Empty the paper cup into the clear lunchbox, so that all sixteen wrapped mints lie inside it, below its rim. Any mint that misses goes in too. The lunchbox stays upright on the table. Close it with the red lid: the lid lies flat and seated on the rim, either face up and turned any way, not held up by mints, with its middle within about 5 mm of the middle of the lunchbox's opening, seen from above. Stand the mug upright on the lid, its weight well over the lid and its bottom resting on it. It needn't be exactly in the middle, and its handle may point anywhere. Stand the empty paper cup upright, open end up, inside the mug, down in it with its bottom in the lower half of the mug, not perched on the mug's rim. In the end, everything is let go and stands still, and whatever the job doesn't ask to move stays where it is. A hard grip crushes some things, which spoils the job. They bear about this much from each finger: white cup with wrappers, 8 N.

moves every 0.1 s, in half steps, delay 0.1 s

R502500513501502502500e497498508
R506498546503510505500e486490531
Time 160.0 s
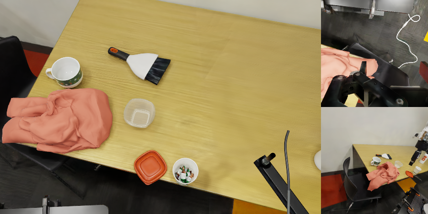C562 R353661313488599488402487486087e389572207

R516498599505522511500e474480566
R535500661510536517500e464472610
R564508718513550523500e462470658
R601524758514558524500e471476695
R583526697509544518500e483484663
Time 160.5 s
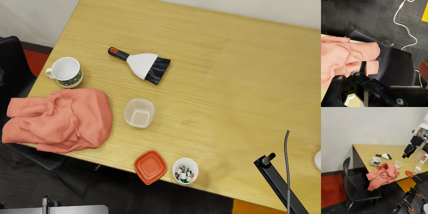C562 R361660338478598501403478506087e386570219

R612540708509546518500e500498677
R645550717513552518500e518514682
R618536670513540514500e518516640
R657552671514544511500e532528646
R679562665516548510500e545540645
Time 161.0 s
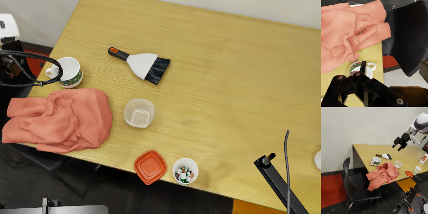C562 R383667368472595514411468532087e387570245

R699568658518550509500e556550640
R691568631514544507500e561552624
R640554595512530506500e550544591
R574530562508516503500e531530556
R522506542506506504500
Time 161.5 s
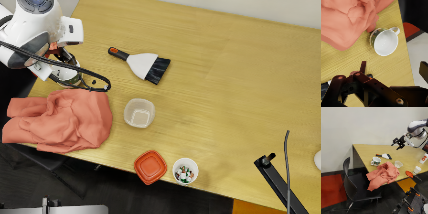C562 R416680389475592529424463553087e395576265

R498490528505500502500
R493486519
R496488511
R499492507
R500494504
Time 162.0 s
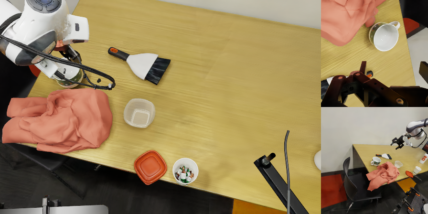C562 R418680393475592530425462553087e396578268

R502496504
hold
hold
hold
hold
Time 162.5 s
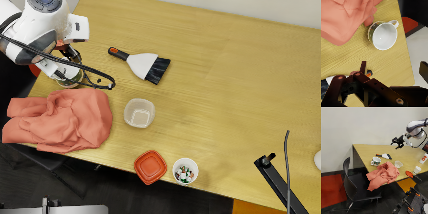C562 R418680394474591531425461554087e397578268

R509506496501504502500e502500499
R536518487497514508500e512504503
R577536472492530515500e527508505
R623558450487548524500e546514509
R662578425481568535500e564520509
R688590402479584548500e582526505
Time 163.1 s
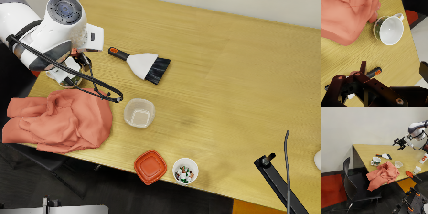C562 R434685389472590534441456568087e403580268

R703598377477596558500e596532496
R709600358478606566500e609536486
R710598340481614571500e615540472
R703594326486618578500e619544457
R692588318491620579500e618546441
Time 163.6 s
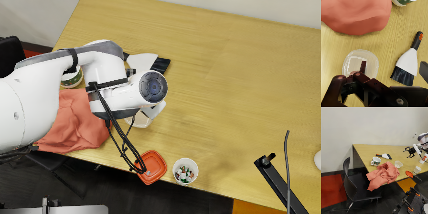C562 R473703364467583545506454589087e419586266

R678582311498618580500e614548428
R661572312503614581500e606548416
R643562317509608575500e594548409
R624552328514598571500e580546407
R602540347515588564500e564542412
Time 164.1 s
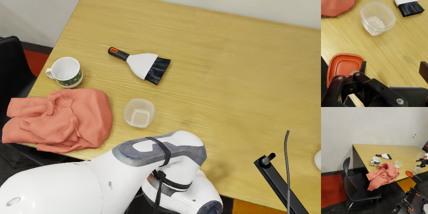C562 R511720320478566572585477547087e440594250

R581530373515574555500e549536421
R557520406514556544500e535530439
R534510446512538534500e523520460
R514502482509520523500e512512483
R501496506505508515500
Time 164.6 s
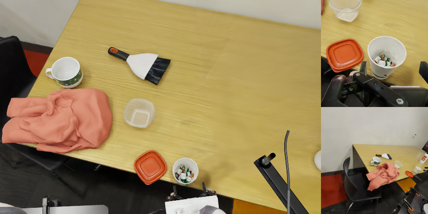C562 R524726299493557582599494513087e448599237

R493492517503502512500
R493492517502502510500
R492494511502502510500
R493496508501500511500
R492496506502500508500
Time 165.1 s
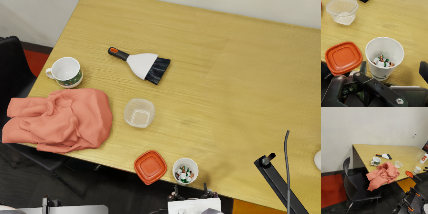C562 R524725300493555583599497510087e448600236

R495498503
R496502500
R497504499
R497504499
R499504498
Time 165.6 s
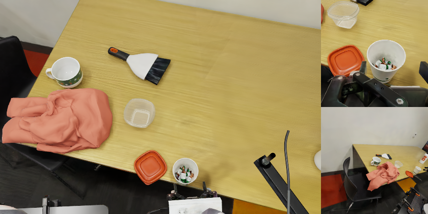C562 R524725301492554584600500510087e448600237

hold
hold
hold
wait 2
R499506503498492501500
R501512506500484500500
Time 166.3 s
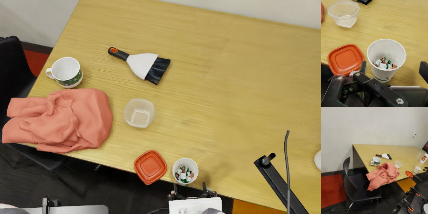C562 R523725300491555583599500511087e449601237

R503524512500472500500
R508534516500464500500
R514544520500458500500
R517548523500454500500
R521550525500452500500
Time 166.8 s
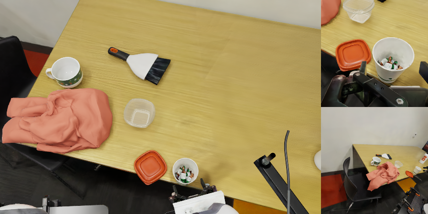C562 R522728302474555579595501531087e453608238

R523552525502452499500
R524550526502452499500
R525550526502454499500
R520548528502462499500
R513546532502472499500
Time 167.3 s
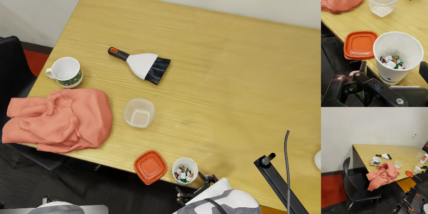C562 R523736306450555567581501559087e461626242

R501544535502482499500
R493538537504490498500
R487532537
R484526536
R493514528
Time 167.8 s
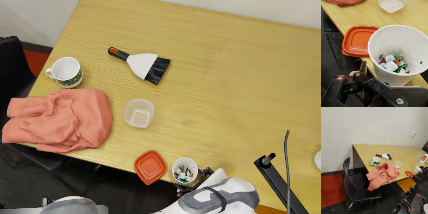C562 R519745312442554561573503568087e463638246

R502506519504502494500
R509500514504504494500
R511498508504504494500
R511498508504504494500
R511498508504504494500
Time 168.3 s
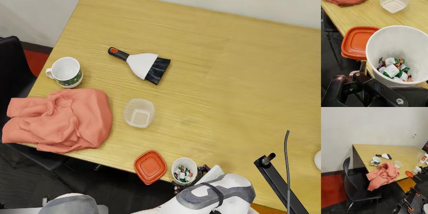C562 R518746313442555560573503568087e463638247

R508496507505504496500
R503494507505502497500
R500494504
R499494503
R499494498
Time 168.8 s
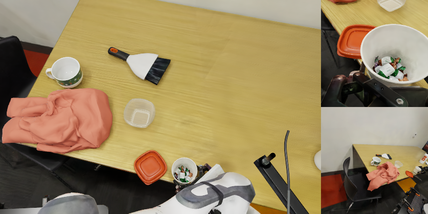C562 R520746314443555561574501568087e463638247

R499494498
R498494496
R497496499
R498496501
hold
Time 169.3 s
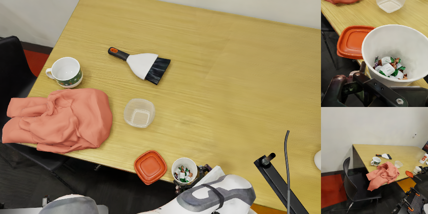C562 R520746314444554562574500567087e463638247

hold
hold
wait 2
R499502498498500501494
R500502500498500501494
R500502500498500501495
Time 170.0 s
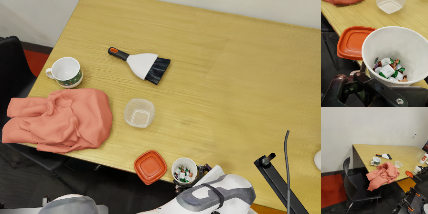C562 R519746314444554562574500567084e463638247

hold
hold
hold
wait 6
R499488498
R501474497
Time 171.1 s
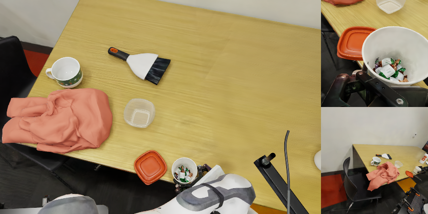C562 R519746314444554562574500567081e463637247

R499462507501500497500
R495454513
R484450545507500492500
R474452575512502488500
R466454600516502483500
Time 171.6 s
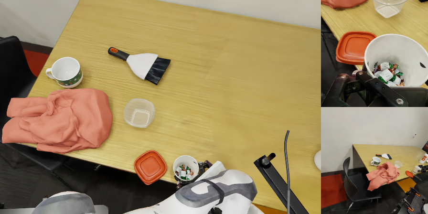C562 R520740319446555563575498566081e462633249

R460456612519502480500
R459460613520500477500
R460466612520502477500
R461472609520502477500
R463476608522502476500
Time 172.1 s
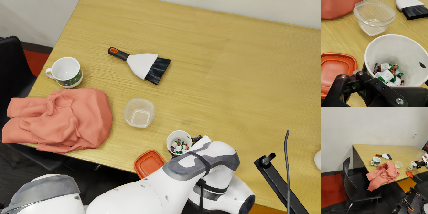C562 R514735340452555569575484565081e458626254

R466480609522500476500
R468482610521500474500
R471482611521502474500
R472480613521502474500
R472480613522502476500
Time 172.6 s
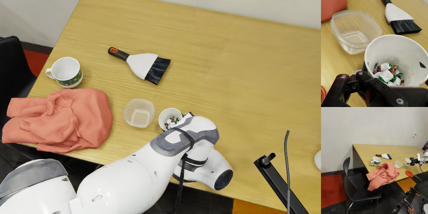C562 R507733364461552576572466561081e455624262

R475482614522502476500
R477484615524502475500
R481488618524502475500
R483490621524502475500
R488492623524502475500
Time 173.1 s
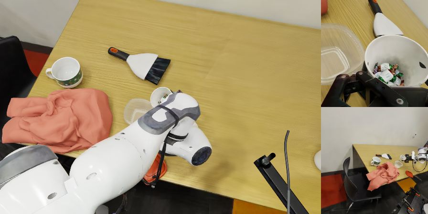C562 R499730385468549581567451556081e452625268

R502492592520502482500
R514494558515504486500
R526496527512504492500
R533494513511504495500
R531492510509504496500
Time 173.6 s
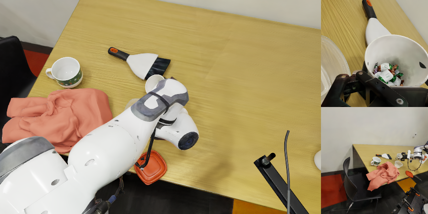C562 R496731395471547583563445554081e451628273

R528490509509502496500
R521492508507502497500
R512494506506502499500
R503496505
R497498504
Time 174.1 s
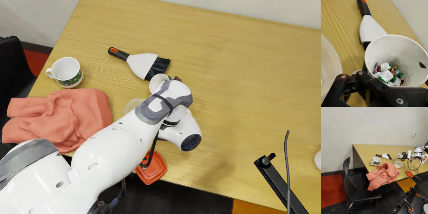C562 R500730396473545585563442551081e451630272

R496500502
hold
hold
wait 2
R497496493505500493500
R494492487511500486500
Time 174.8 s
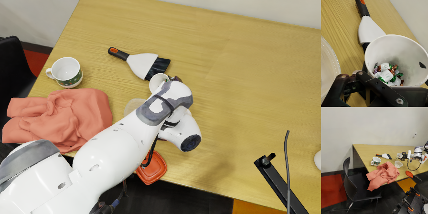C562 R500730396473544586563441550081e452630272

R487488477519500475500
R479486466524498466500
R475482457528498462500
R470480452529498459500
R468476451529498458500
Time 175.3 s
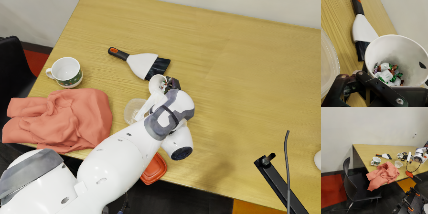C562 R499727394481534592551424539081e455629266

R466476452529498458500
R462476458529498458500
R460476463529496459500
R459474469532496460500
R460474472532496460500
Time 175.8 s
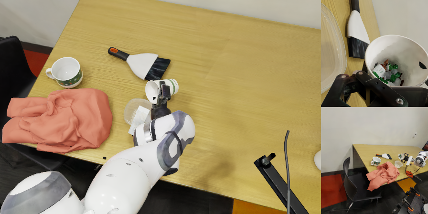C562 R495724388489519597526406522081e459628255

R464476475531498463500
R467478478530498466500
R473480480527498469500
R476482483526498472500
R478482486526498475500
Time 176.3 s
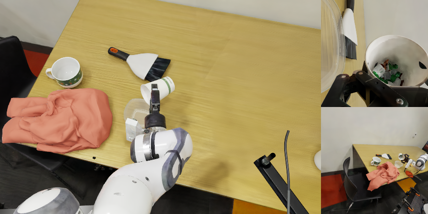C562 R492721385491506599506400507081e461630250

R479482488524498475500
R479482488523498478500
R481480487521498479500
R481480487521498479500
R480480485521498479500
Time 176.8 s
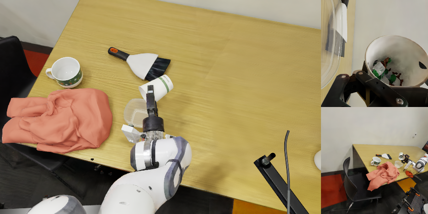C562 R490719384491496600491401495081e462634247

R477482484521498479500
R475484485519496480500
R474486483519496480500
R473486484519494480500
R472486482521494479500
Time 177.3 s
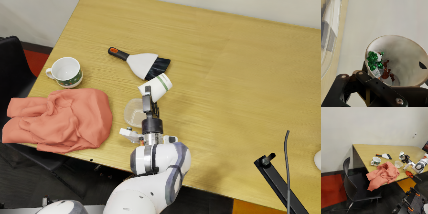C562 R489716383491487599478404485081e463637245

R474488482521494479500
R474490482522494476500
R474492482523494474500
R474494483525494473500
R476496483526494472500
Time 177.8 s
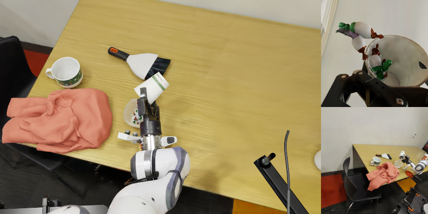C562 R487713381488476596463411473081e464641244

R479502484519496480500
R482506486512496488500
R483508488505494493500
R484506490505494496500
R484504490503492496500
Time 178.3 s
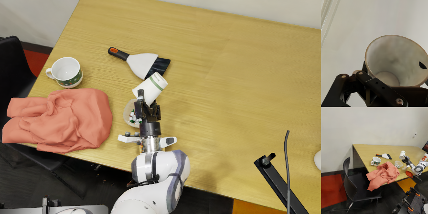C562 R486713380486471595457416468081e465644243

R484504490503494496500
R487506491503494496500
R490506494
R495504498
hold
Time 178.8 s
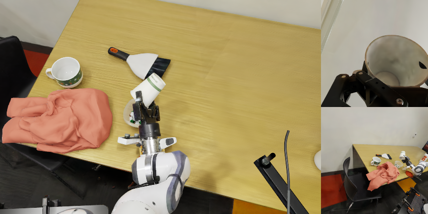C562 R484713379483469594456417465081e465645243

hold
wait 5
R490498507492498506500
R483496510485496510500
R470494516471494518500
R457490521459494526500
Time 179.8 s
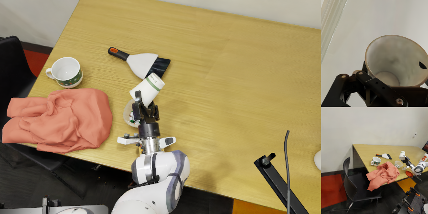C562 R483714380483470594458416466081e464644244

R447484523450492530500
R437480521444490531500
R429482518442488532500
R425486516440488533500
R420490514440490533500
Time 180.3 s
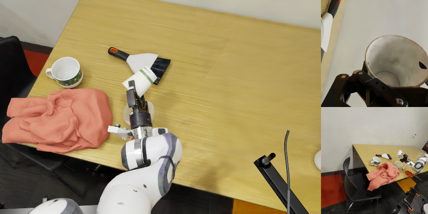C562 R475712387480490598474404485081e462631247

R417494515440492533500
R410496516442492532500
R407498518442492532500
R406500521442494532500
R407500520441494530500
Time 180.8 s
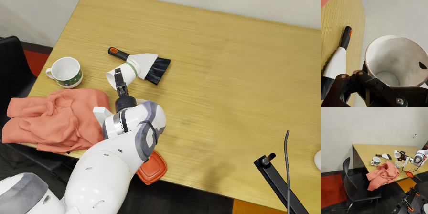C562 R457710395471517594495402516081e453616256

R407500520441494530500
R408500517441494530500
R413500517441494530500
R417502517442496528500
R425504518442496528500
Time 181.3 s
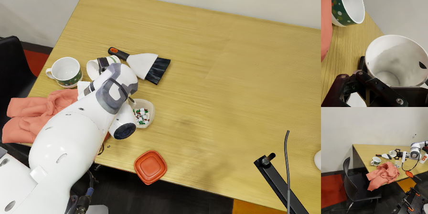C562 R438710402458538582510412546081e443607267

R428506521444498527500
R433508523444498527500
R434508525444500527500
R435506527445498528500
R437506526447498528500
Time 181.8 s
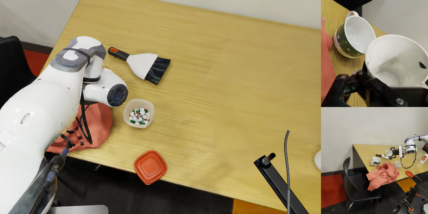C562 R423711407446552566519431570081e434604277

R440506527447498528500
R440508528447500528500
R439510531448500529500
R438516536448500529500
R439522540450500530500
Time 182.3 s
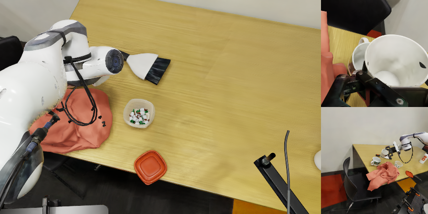C562 R407711412432560542523463590082e425608288

R439524544450498530500
R440526546450498530500
R441524548449498529500
R464522541463502520500
R487518533477504511500
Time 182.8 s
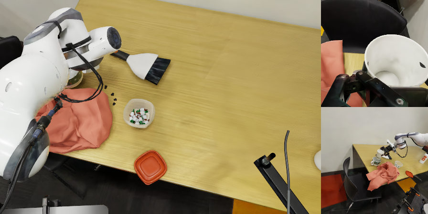C562 R394713416421556523522492597082e422619296

R505512524487506506500
R514504515491506504500
R514500511493506503500
R512500507494506501500
R507502505496504500500
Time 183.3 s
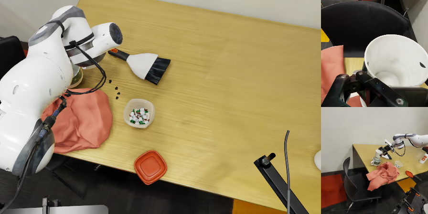C562 R393715419419555520523499597082e421627300

hold
hold
hold
hold
hold
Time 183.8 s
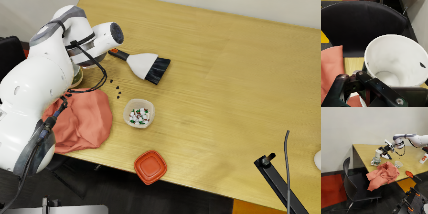C562 R393715420419555520524500597082e421628300

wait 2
R502518499
R502536499
R504556498
R503568501
R504576505
R505576506506500499500
R507572510506500499500
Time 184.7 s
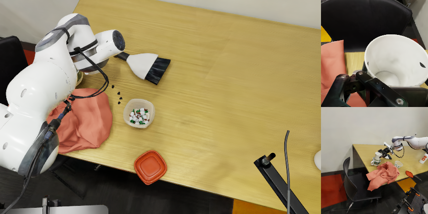C562 R394725418418555518524504597082e421633302

R506568513508502498500
R507558514508502498500
R504550513508500498500
R504534513508500498500
R504520513508500498500
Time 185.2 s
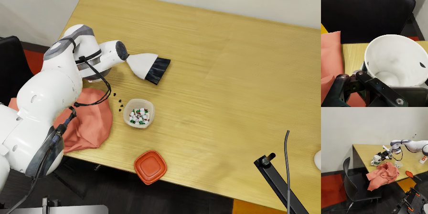C562 R394737418418555518524504597082e421641303

R503508512508500498500
R502504510507500497500
R503502507507500497500
R503502507507500497500
R503502505
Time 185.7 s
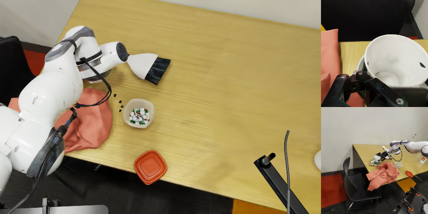C562 R394737419419555519524502597082e420643304

hold
hold
hold
hold
hold
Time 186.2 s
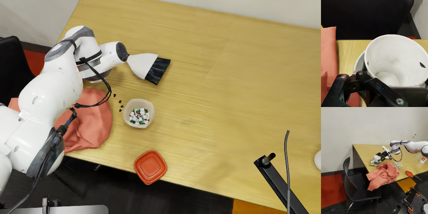C562 R395738419419555520524500597082e420643304

R497500499499500503506
R497500499499500503506
R497498499499500503505
hold
hold
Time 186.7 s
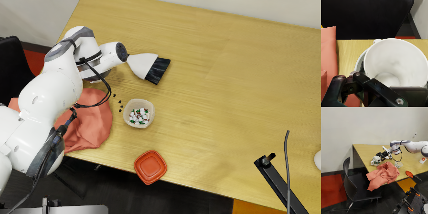C562 R395738419419555520524500597088e420643304

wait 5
R513494496
R528490493
R540486490
R548484490
R560486487
R570488484
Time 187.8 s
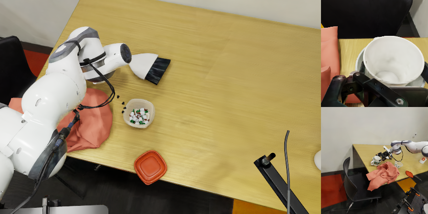C562 R399737418418554520525501597088e422643303

R573476481
R572464479
R571450464498500490500
R570440447493502486500
R576432413487506477500
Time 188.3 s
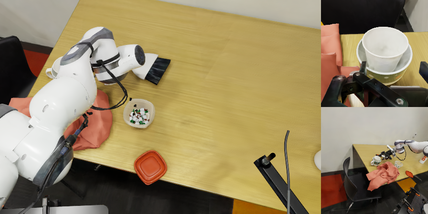C562 R411732416418553523527500596088e427641299

R579428383482510471500
R587430361477516466500
R588434345474520464500
R585444335473522462500
R584452332472524460500
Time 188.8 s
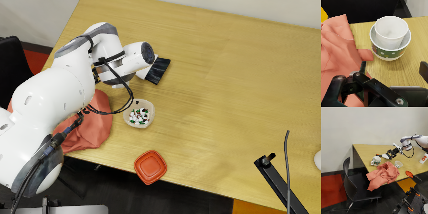C562 R427721401428565524535504594088e429619291

R571464347474520464500
R558474366478518468500
R544482393483514473500
R536488412485512478500
R547492404483514475500
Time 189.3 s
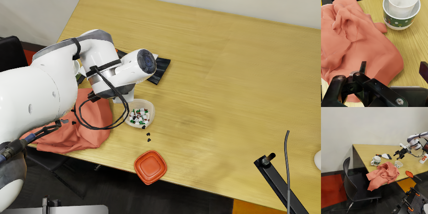C562 R441716379443579523547509588088e424598279

R564494392482516471500
R579498374479520466500
R586498364478520464500
R572498377481518469500
R557496397484516472500
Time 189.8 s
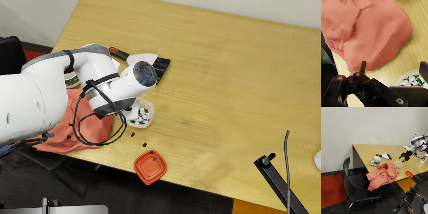C562 R455718360458589519558510581088e420590273

R543498418489512477500
R537500429490510478500
R549510417486514476500
R565520400484516470500
R578532385480518467500
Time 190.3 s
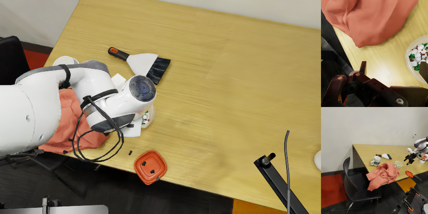C562 R463721347468594515564509576088e418586269

R581540377479520466500
R580548380481520465500
R577554383482518467500
R577560388482518467500
R579566391482518467500
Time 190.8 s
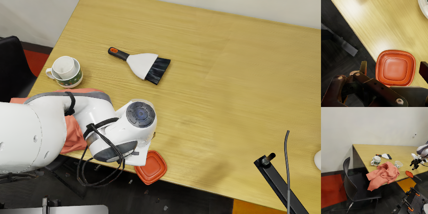C562 R478731324487599506575506566088e419586267

R557548429486512476500
R532528465492506484500
R515506495497500488500
R511494508498498490500
R509490509498498492500
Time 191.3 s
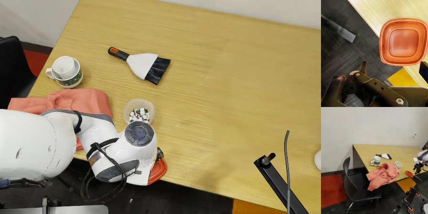C562 R486739312496600500580503560088e422589270

R508490507498498492500
R506492504
R504494500
R502496499
R498496496
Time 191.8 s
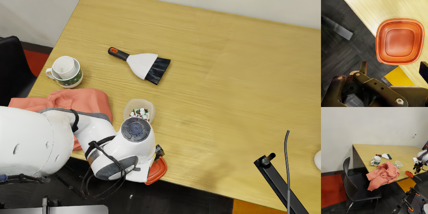C562 R487739313500600500580500560088e421589270

R498498496
R496498497
R497496499
R498496501
R498496501
hold
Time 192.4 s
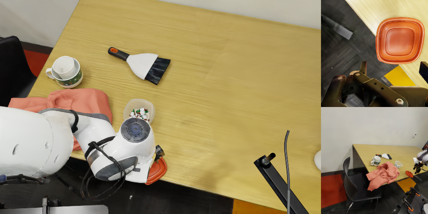C562 R487738313500600500580500560088e420588270

hold
hold
hold
R491518500501500502460
R482534500501500502460
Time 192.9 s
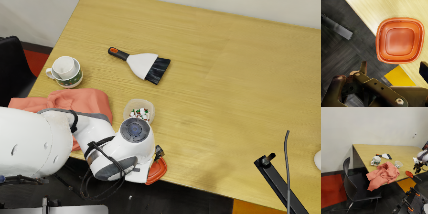C562 R487738313500600500580500560086e420588270

R474552501501500502460
R472566502500500500460
R476572505500500500465
R480574505502502499475
R488570508503502501484
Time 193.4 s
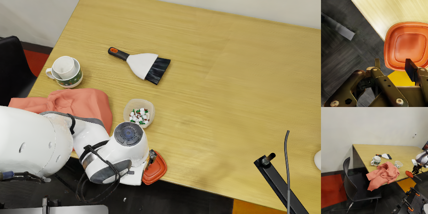C562 R482745312500600499579501562043e421590272

R495564507503502501493
R501560506
R506558508
R511546508
R514534511
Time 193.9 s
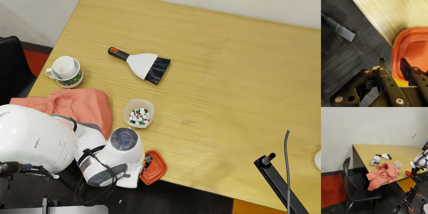C562 R479753311501600498579501562031e424595276

R514524511
R514520511
R512518512
R511518510
R511518508
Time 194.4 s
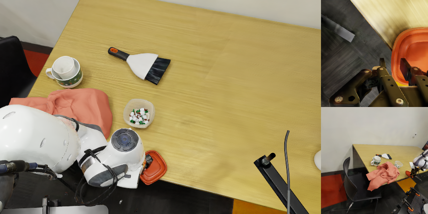C562 R479755312500600499579500561031e425597277

R509514505
R505508502
hold
hold
hold
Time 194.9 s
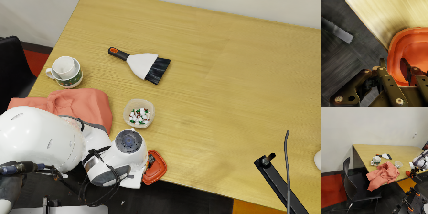C562 R481757313500600500579500561031e427598277

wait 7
R497502499
R497504499
R497504499500500500469
R497504499500500500469
R496504497498500501472
R496504495498500501481
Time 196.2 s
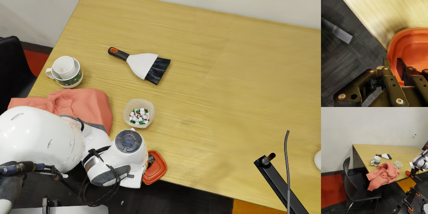C562 R481757313500600500579499561014e427598278

R496504495498500501490
R498502496498500501493
R498502496498500501493
R498502496498500501493
R498502496
R498502496
R498502496
R498502496
R498502496
R498502496
R497480499498502501493
R499458503
R504426527500516500493
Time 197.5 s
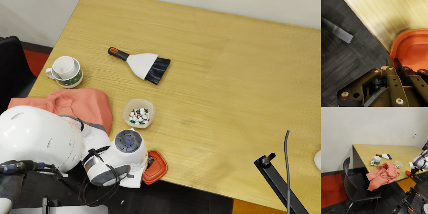C562 R481757313500600500579500562007e426598278

R512394552502530499493
R522376587504544498493
R527370607505552497493
R529390617505556497493
R531414616505558497493
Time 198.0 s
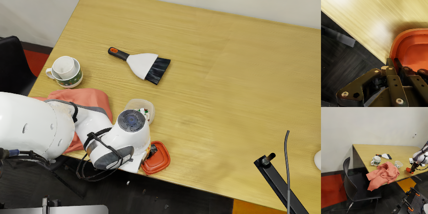C562 R483742325499600498590502543007e419594279

R532438613504560498493
R535454612504560498493
R541464613503560496493
R544470616501560497493
R545472618501560497493
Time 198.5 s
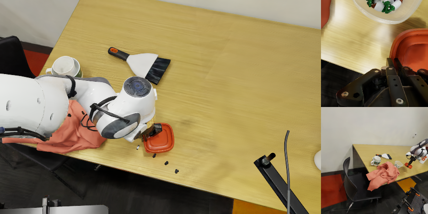C562 R485734342498600499599502513007e415596283

R549470621503560496493
R541476591503544496493
R535480559503528496493
R526484532503516496493
R521484516504510498493
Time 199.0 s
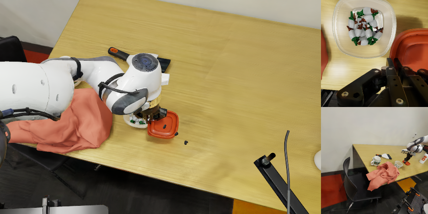C562 R489733357499600498599501487007e415603290

R517480512504508498493
R511480510504506498493
R508486507
R501492502
R497496499
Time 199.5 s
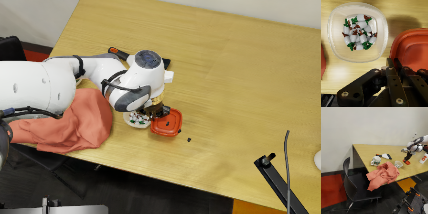C562 R492731359500600500599500483007e415604291

R496498497
R496498497
R496498497
R496498497
R496498497
R496498497
R496498497
R496498497
R496498497
R475498508
R454498520
R426498535
R409498546
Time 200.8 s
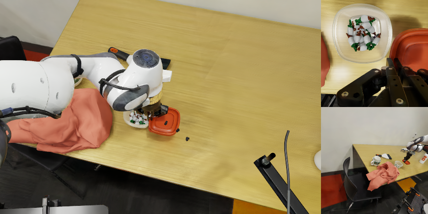C562 R489731360499600500599501483007e414604291

R398498551
R396500552
R408504544
R423508539
R454520524501500493493
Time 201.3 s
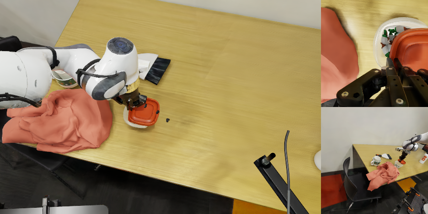C562 R467731370497600499599503484007e407602293

R480530514501500493493
R501532506501500493493
R512534503501502493493
R516534506501502493493
R515536508502500495493e489528523
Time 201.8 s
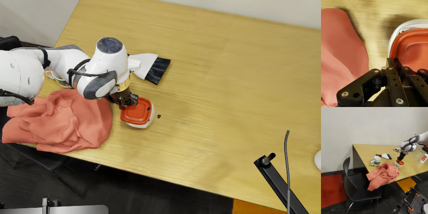C562 R463733371497600499599503484007e404602294

R514530511502500495493e491526522
R515524513503498492493
R518518516503496492493
R517514516503496492493
R518514514503496492493
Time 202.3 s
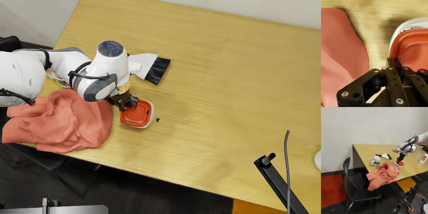C562 R463736370496600499598503482007e404603295

R518514514501496493493
R514512511501496493493
R510510511
R507506510
R505502506
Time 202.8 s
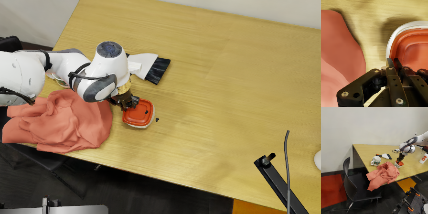C562 R464737371500600500599500483007e403604296

R504498503
hold
hold
R496498497
R496500497
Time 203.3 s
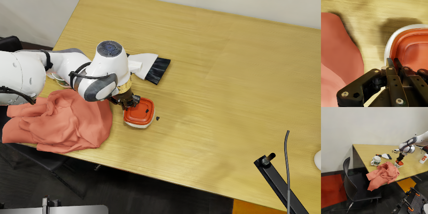C562 R465737372501600500599499484007e403605297

R496500497
R496500497
R496500497
R496500497
R496500497
R496500497499500503514
R496500497499500503507
R496498497499500503507
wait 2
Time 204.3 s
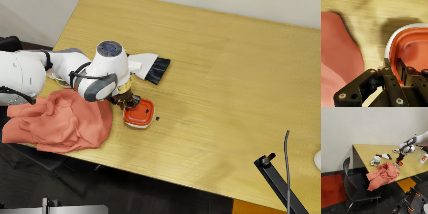C562 R465738372500600499599500484014e403605297

hold
hold
hold
hold
hold
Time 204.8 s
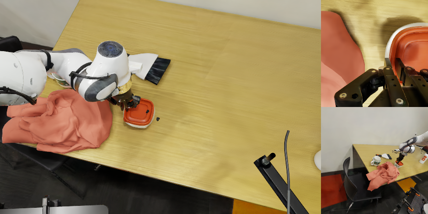C562 R465737372500600500599500484014e403605296

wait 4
R501486497
R501470497
R496438500499498498533
R494412501499496498534
R464402513495478494531
R433402523491462491522
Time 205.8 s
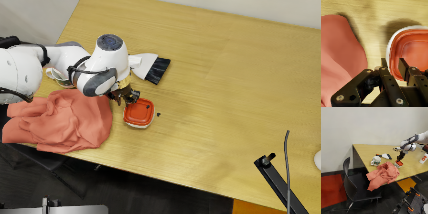C562 R464729374498600501599502485030e402602294

R402412536490446487513
R386424543487438486500
R383440547486434485500
R385450548486434485500
R392462552488432484500
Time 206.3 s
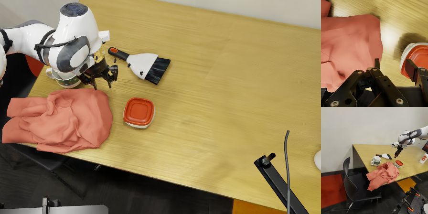C562 R444713382503600496598498519048e394594290

R394472553488432484500
R395484554488432484500
R394494557488432484500
R396506561488432484500
R397518567487432482500
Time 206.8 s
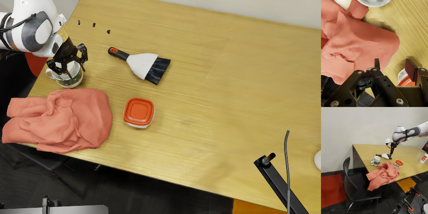C562 R418706393512599493578495563048e385595291

R398534571487430482500
R398548573489430481500
R398562575489430481500
R397572576489432481500
R398582575489432481500
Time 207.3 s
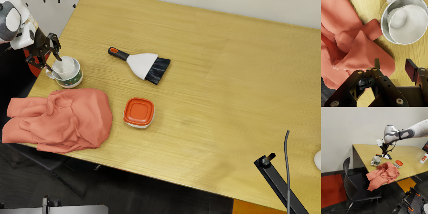C562 R398711402520598494547496588048e378600295

R399590577489434481500
R399598577491434480500
R400600579491434482500
R434578560495454485500
R466552545498472487500
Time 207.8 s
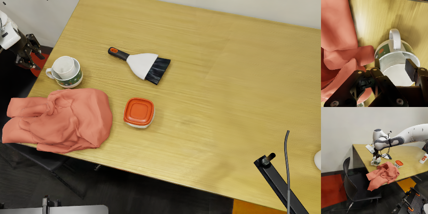C562 R376726414528596499504500600048e370615303

R494528529499486489500
R508512521500492491500
R508508516500496491500
R508510512500496491500
R504514509501498493500
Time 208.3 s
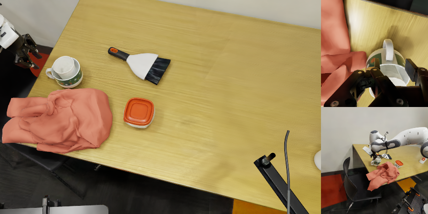C562 R375728416530595500499501600048e368621305

R503514505
R501510502
hold
R496496500
R496494500
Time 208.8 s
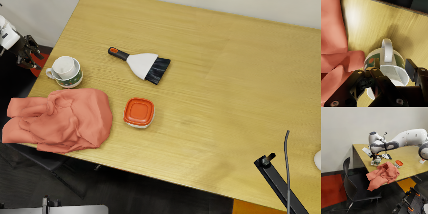C562 R375730417532595500498501600048e368623306

R497496499
hold
R503498496
R501498497
R500500496
R498500496
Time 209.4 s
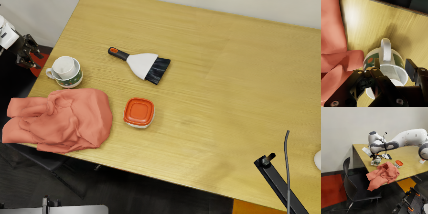C562 R375730418533594500498500600048e367624306

R498500496
R505518502
R510536506498502501500
R519556511
R523570516501504502500
R527576520
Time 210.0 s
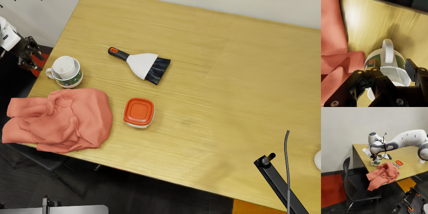C562 R376733417533594499499501600048e368625307

R528574522
R525568519
R521562516
R517552512
R514546507
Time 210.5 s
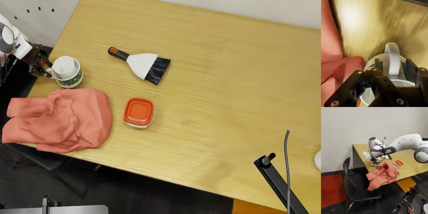C562 R382745417534594498501502600048e369632309

R508532507
R504520509
R503514507
R503510507
R503510507
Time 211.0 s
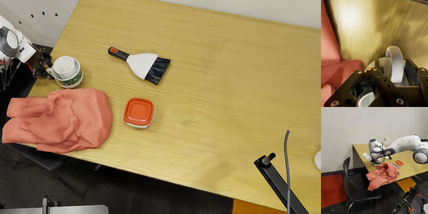C562 R383748417534594499500501600048e370634310

R503510507
R503510505
R500508504
R499506503
R499504503
hold
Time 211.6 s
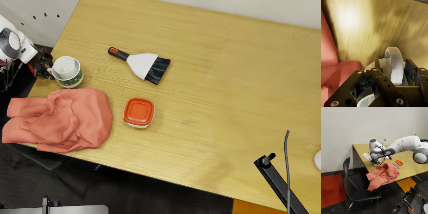C562 R383749418533594500501500600048e370635310

hold
hold
hold
hold
hold
hold
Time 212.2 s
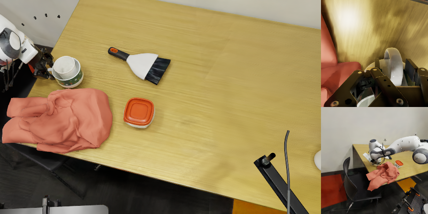C562 R383750418532595500501500600048e370635310

hold
hold
R499498498497498499460
R499498498497498499460
R499498498497500499460
R501500497497500499464
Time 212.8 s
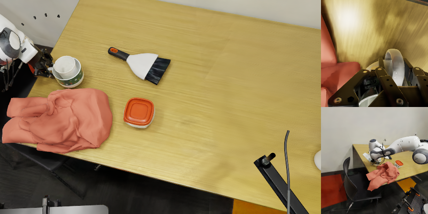C562 R383749418532595500500500600026e370635310

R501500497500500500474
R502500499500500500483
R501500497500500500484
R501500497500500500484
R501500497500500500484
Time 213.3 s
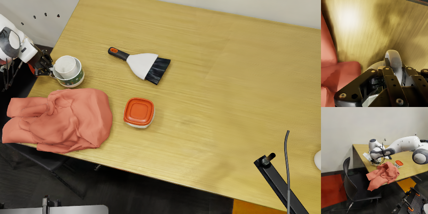C562 R383749418532595500500500600016e370635310

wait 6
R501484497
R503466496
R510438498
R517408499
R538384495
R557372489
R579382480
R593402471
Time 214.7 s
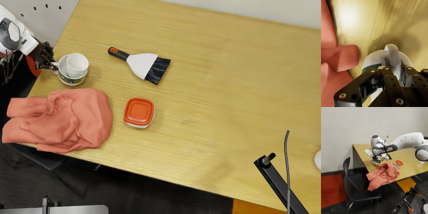C562 R391735420532595501500499600017e374627308

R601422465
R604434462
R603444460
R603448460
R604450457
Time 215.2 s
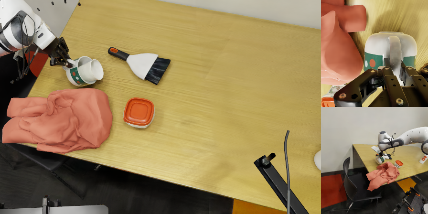C562 R411727414532595498501502600017e381617305

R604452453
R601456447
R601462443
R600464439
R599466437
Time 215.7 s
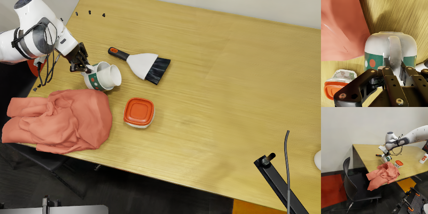C562 R430725406531595498502502600017e387610302

R567466455
R536466474
R509466491503496496490
R495468503505496496490
R494468505505496496490
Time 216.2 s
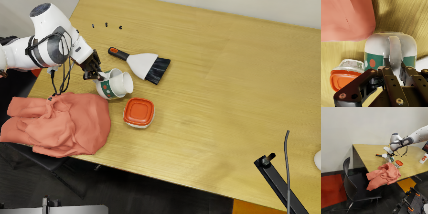C562 R441725399531595497502502600017e392606299

R494470505505496496490
R495472504
R499478503
R503488501
R506498499
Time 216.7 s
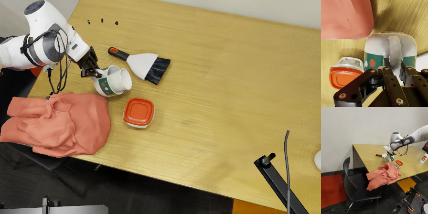C562 R440721400532595499499501600017e391604298

R506504499
R504506500
R502504504
R500502504
R501502506
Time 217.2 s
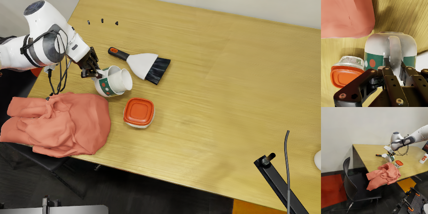C562 R440721399532595499500501600017e391603297

R501502506
R503502505
R503502505
R503502505
R508506525
R511512546
R513518565
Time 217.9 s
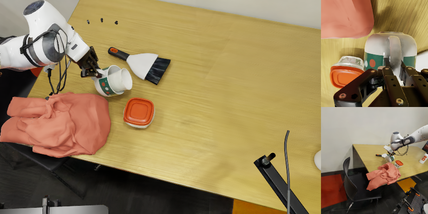C562 R440720401533594500500500600017e391605299

R514526575
R507534581
R499538582496502506490
R480542574496502506490
R466544563497500508490
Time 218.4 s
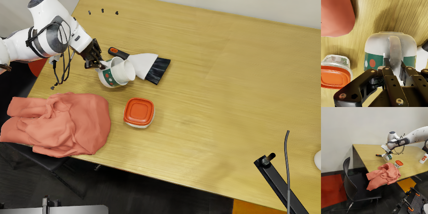C562 R441724413536593501500499600017e391615304

R449540542497500508490
R439536525497502508490
R434528509497504508490
R428524503496504506490
R428522497496504506490
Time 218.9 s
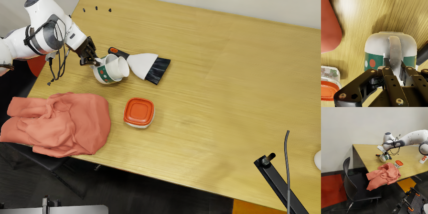C562 R433729419535594502498498600017e389624308

R427526495495504507490
R429534490495504507490
R430542487495504507490
R431552486495504507490
R431558484495504507490
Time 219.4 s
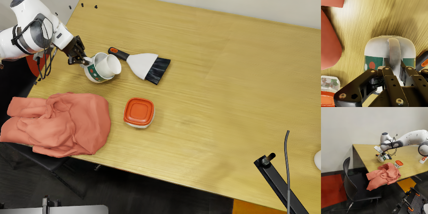C562 R421731421535594503498498600017e384624308

R432566484495504507490
R434572483495504507490
R442572485495504507490
R449574487495504507490
R459572488495504507490
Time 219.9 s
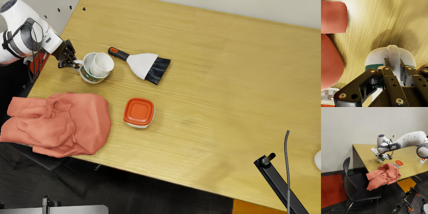C562 R409737420535594502499498600017e379627309

R464570489495504507490
R471568490496504506490
R474566488496504506490
R481554489496504506519
R490546489496502506519
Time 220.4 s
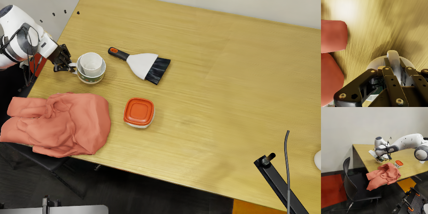C562 R404743420535594502499499600017e377631310

R497540488496502506519
R498532492497502508512
R499526494497504508500
R499524494497504508500
R497522495497504508500
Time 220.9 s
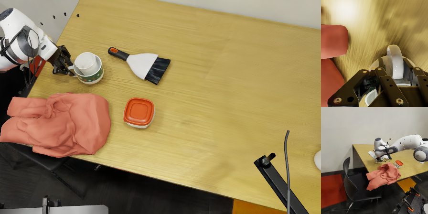C562 R404746419535594501499499600036e377633310

R497518495498502505500
R497510495
R496504497
hold
R496496500
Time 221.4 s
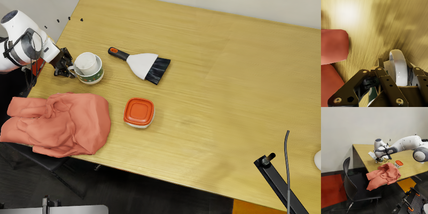C562 R404749419533594500501500600036e378635311

R497496499
hold
hold
hold
R506500504498492501500
R513502509498484501500
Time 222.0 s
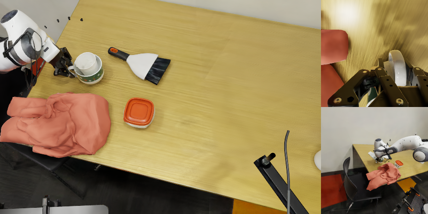C562 R404749419533595500500500600036e378635311

R518504514500480500500
R519506517500480500500
R515506513502486499500
R513506509502492499500
R510506506501496497464
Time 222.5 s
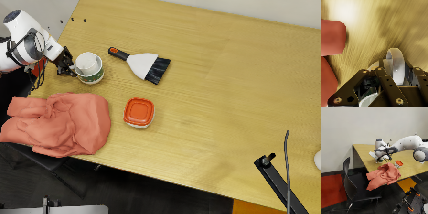C562 R405749420531595502490501600036e380635311

R509506505501496497464
R509506505501498497466
R509506505503498496476
R511504504503498496484
R509504505503498496484
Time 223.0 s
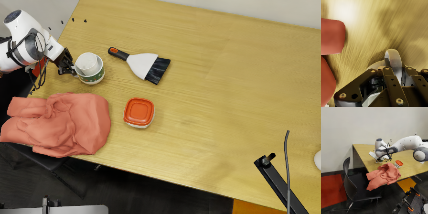C562 R405749421531595503489501599016e380635311

R507504501501500497484
R504504500
hold
hold
hold
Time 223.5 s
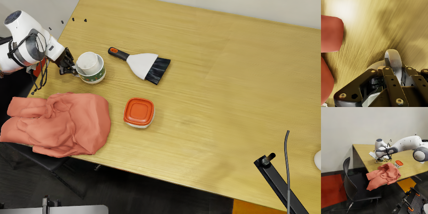C562 R406749421532595503488500599016e380635311

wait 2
R501486497
R501470497
R505446496
R506420495
R519394489
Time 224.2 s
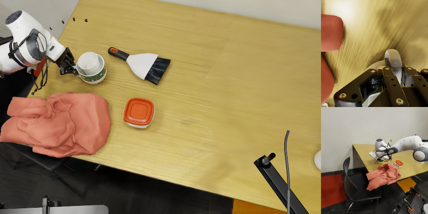C562 R407749421532595503489500599016e381634311

R532370478
R552370460
R569380440494498501490
R581398428493496499490
R585412422494496501490
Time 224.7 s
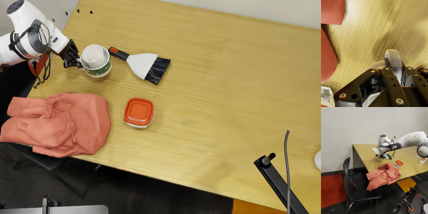C562 R418734420533594504491499600016e384624308

R585422422496494500490
R584426425498494501490
R583432427498494501490
R582434430498494501490
R584440434499494503490
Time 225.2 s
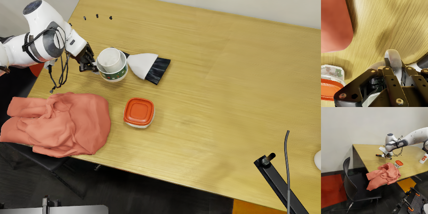C562 R437728410533594502492500600016e391615304

R585444437499494503490
R556450451501494502490
R526454466501494502490
R497456479501494502490
R483456488500492500490
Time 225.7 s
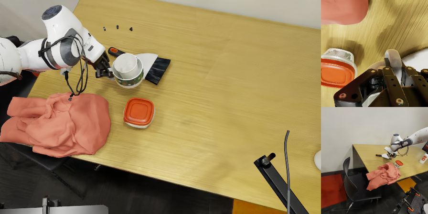C562 R450727403532595502492501600016e396610301

R480456492500492500490
R482456491500494500490
R486458489
R495466489
R500478491
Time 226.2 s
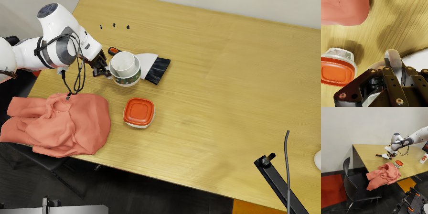C562 R448723403532595503489500599016e395608300

R504492494
R503502496
R503508501
R500506504
R501504506
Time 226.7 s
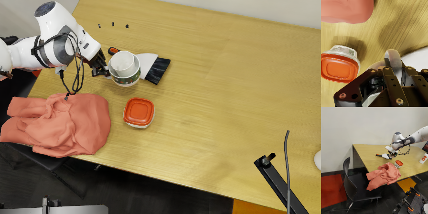C562 R448721401532595503489501599016e394605298

R500504509
R502504508
R502504508
R503504507
R503504507
R503502507
R501502506
R500502504
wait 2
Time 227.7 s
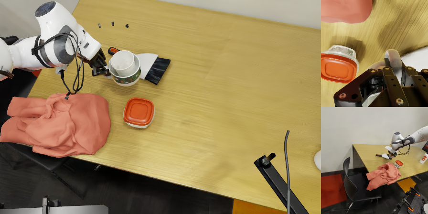C562 R448721402533595503489501599016e394606299

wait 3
R509500476
R518500454
R529502426
R532500405
R532494390
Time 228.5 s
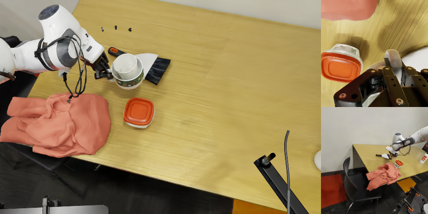C562 R451723398533594502490501600016e395605298

R528490382
R526486379501494502490
R525486380504492503490
R520490384504492503490
R516496390504492503490
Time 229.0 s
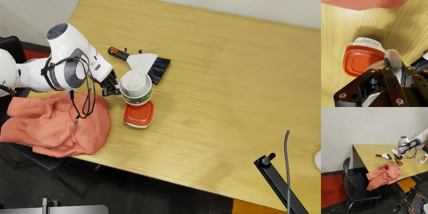C562 R461724379533594501492501600016e397597292

R506512415501492502490
R495526443501492502490
R486528467503492501490
R485526483503492501490
R489516492503494501490
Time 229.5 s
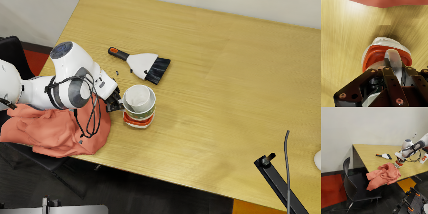C562 R463728369533595501491502600016e398594289

R491510495503494501490
R493504499504494500490
R493502499504494500490
R492502497503494501490
R494502496
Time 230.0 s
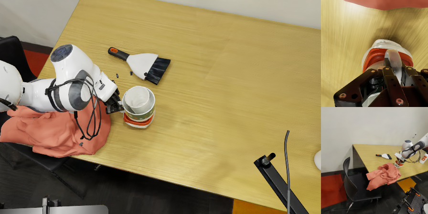C562 R463730369532595502491501600016e398594289

R493502495
R496500495
R493498495
R493498495
R493498495
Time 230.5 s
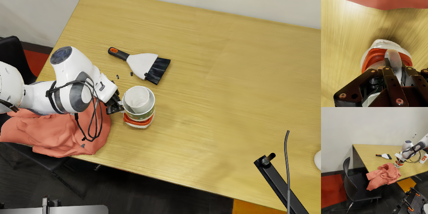C562 R463730369533594503488500599016e399594289

R494500496
R496500495
hold
hold
hold
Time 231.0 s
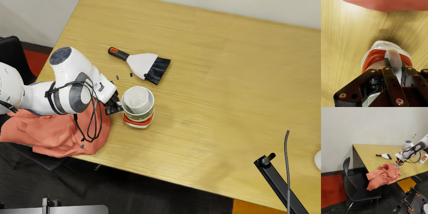C562 R462730369532595504488500599016e399594288

hold
R502500499500502500518
R502500499500502500518
R502500499500502500518
R501500497500502500510
R501504497
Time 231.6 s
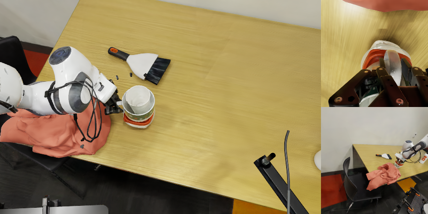C562 R462729369532595504488500599033e399593288

R501504497
hold
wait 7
R491488500
R484474499
R472456498
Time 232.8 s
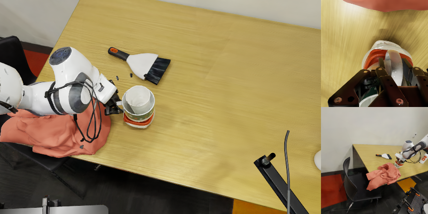C562 R462729368532595504489500599034e398592287

R463438496
R452420492499500498540
R447408487499498498540
R444402485499498498540
R445400482499498498540
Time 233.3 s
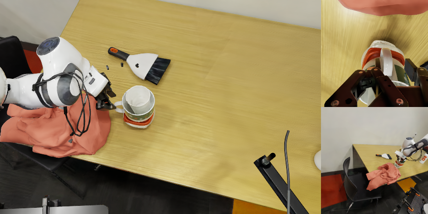C562 R455717370532595504489500599054e395587282

R460428481499498498533
R476454483499498498524
R490480485499498498515
R498494487499498498506
R500496491
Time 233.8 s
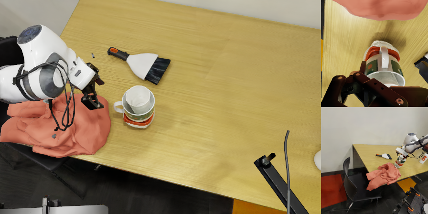C562 R450709368531595504489500599088e393582275

R500494496
R502492499
R500492500
R498494501
hold
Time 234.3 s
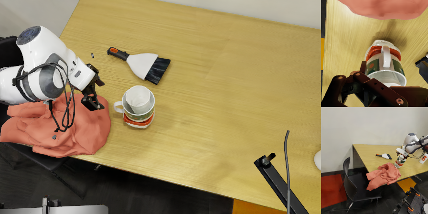C562 R450708367532595504488500599087e393581274

hold
hold
hold
hold
hold
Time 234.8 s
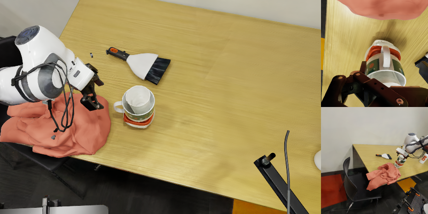C562 R449708367532595504488500599087e393581274

hold
hold
hold
hold
hold
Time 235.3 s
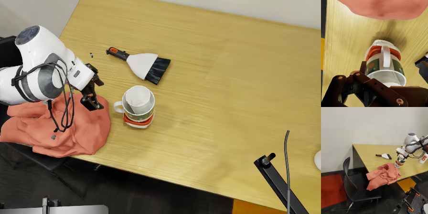C562 R450708367532595504488500599087e393581274

hold
hold
hold
hold
hold
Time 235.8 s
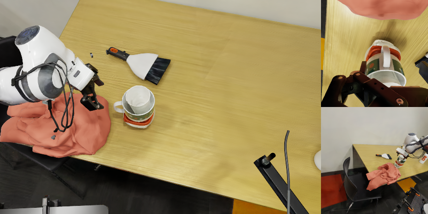C562 R450708367532595504488500599087e393581274

done
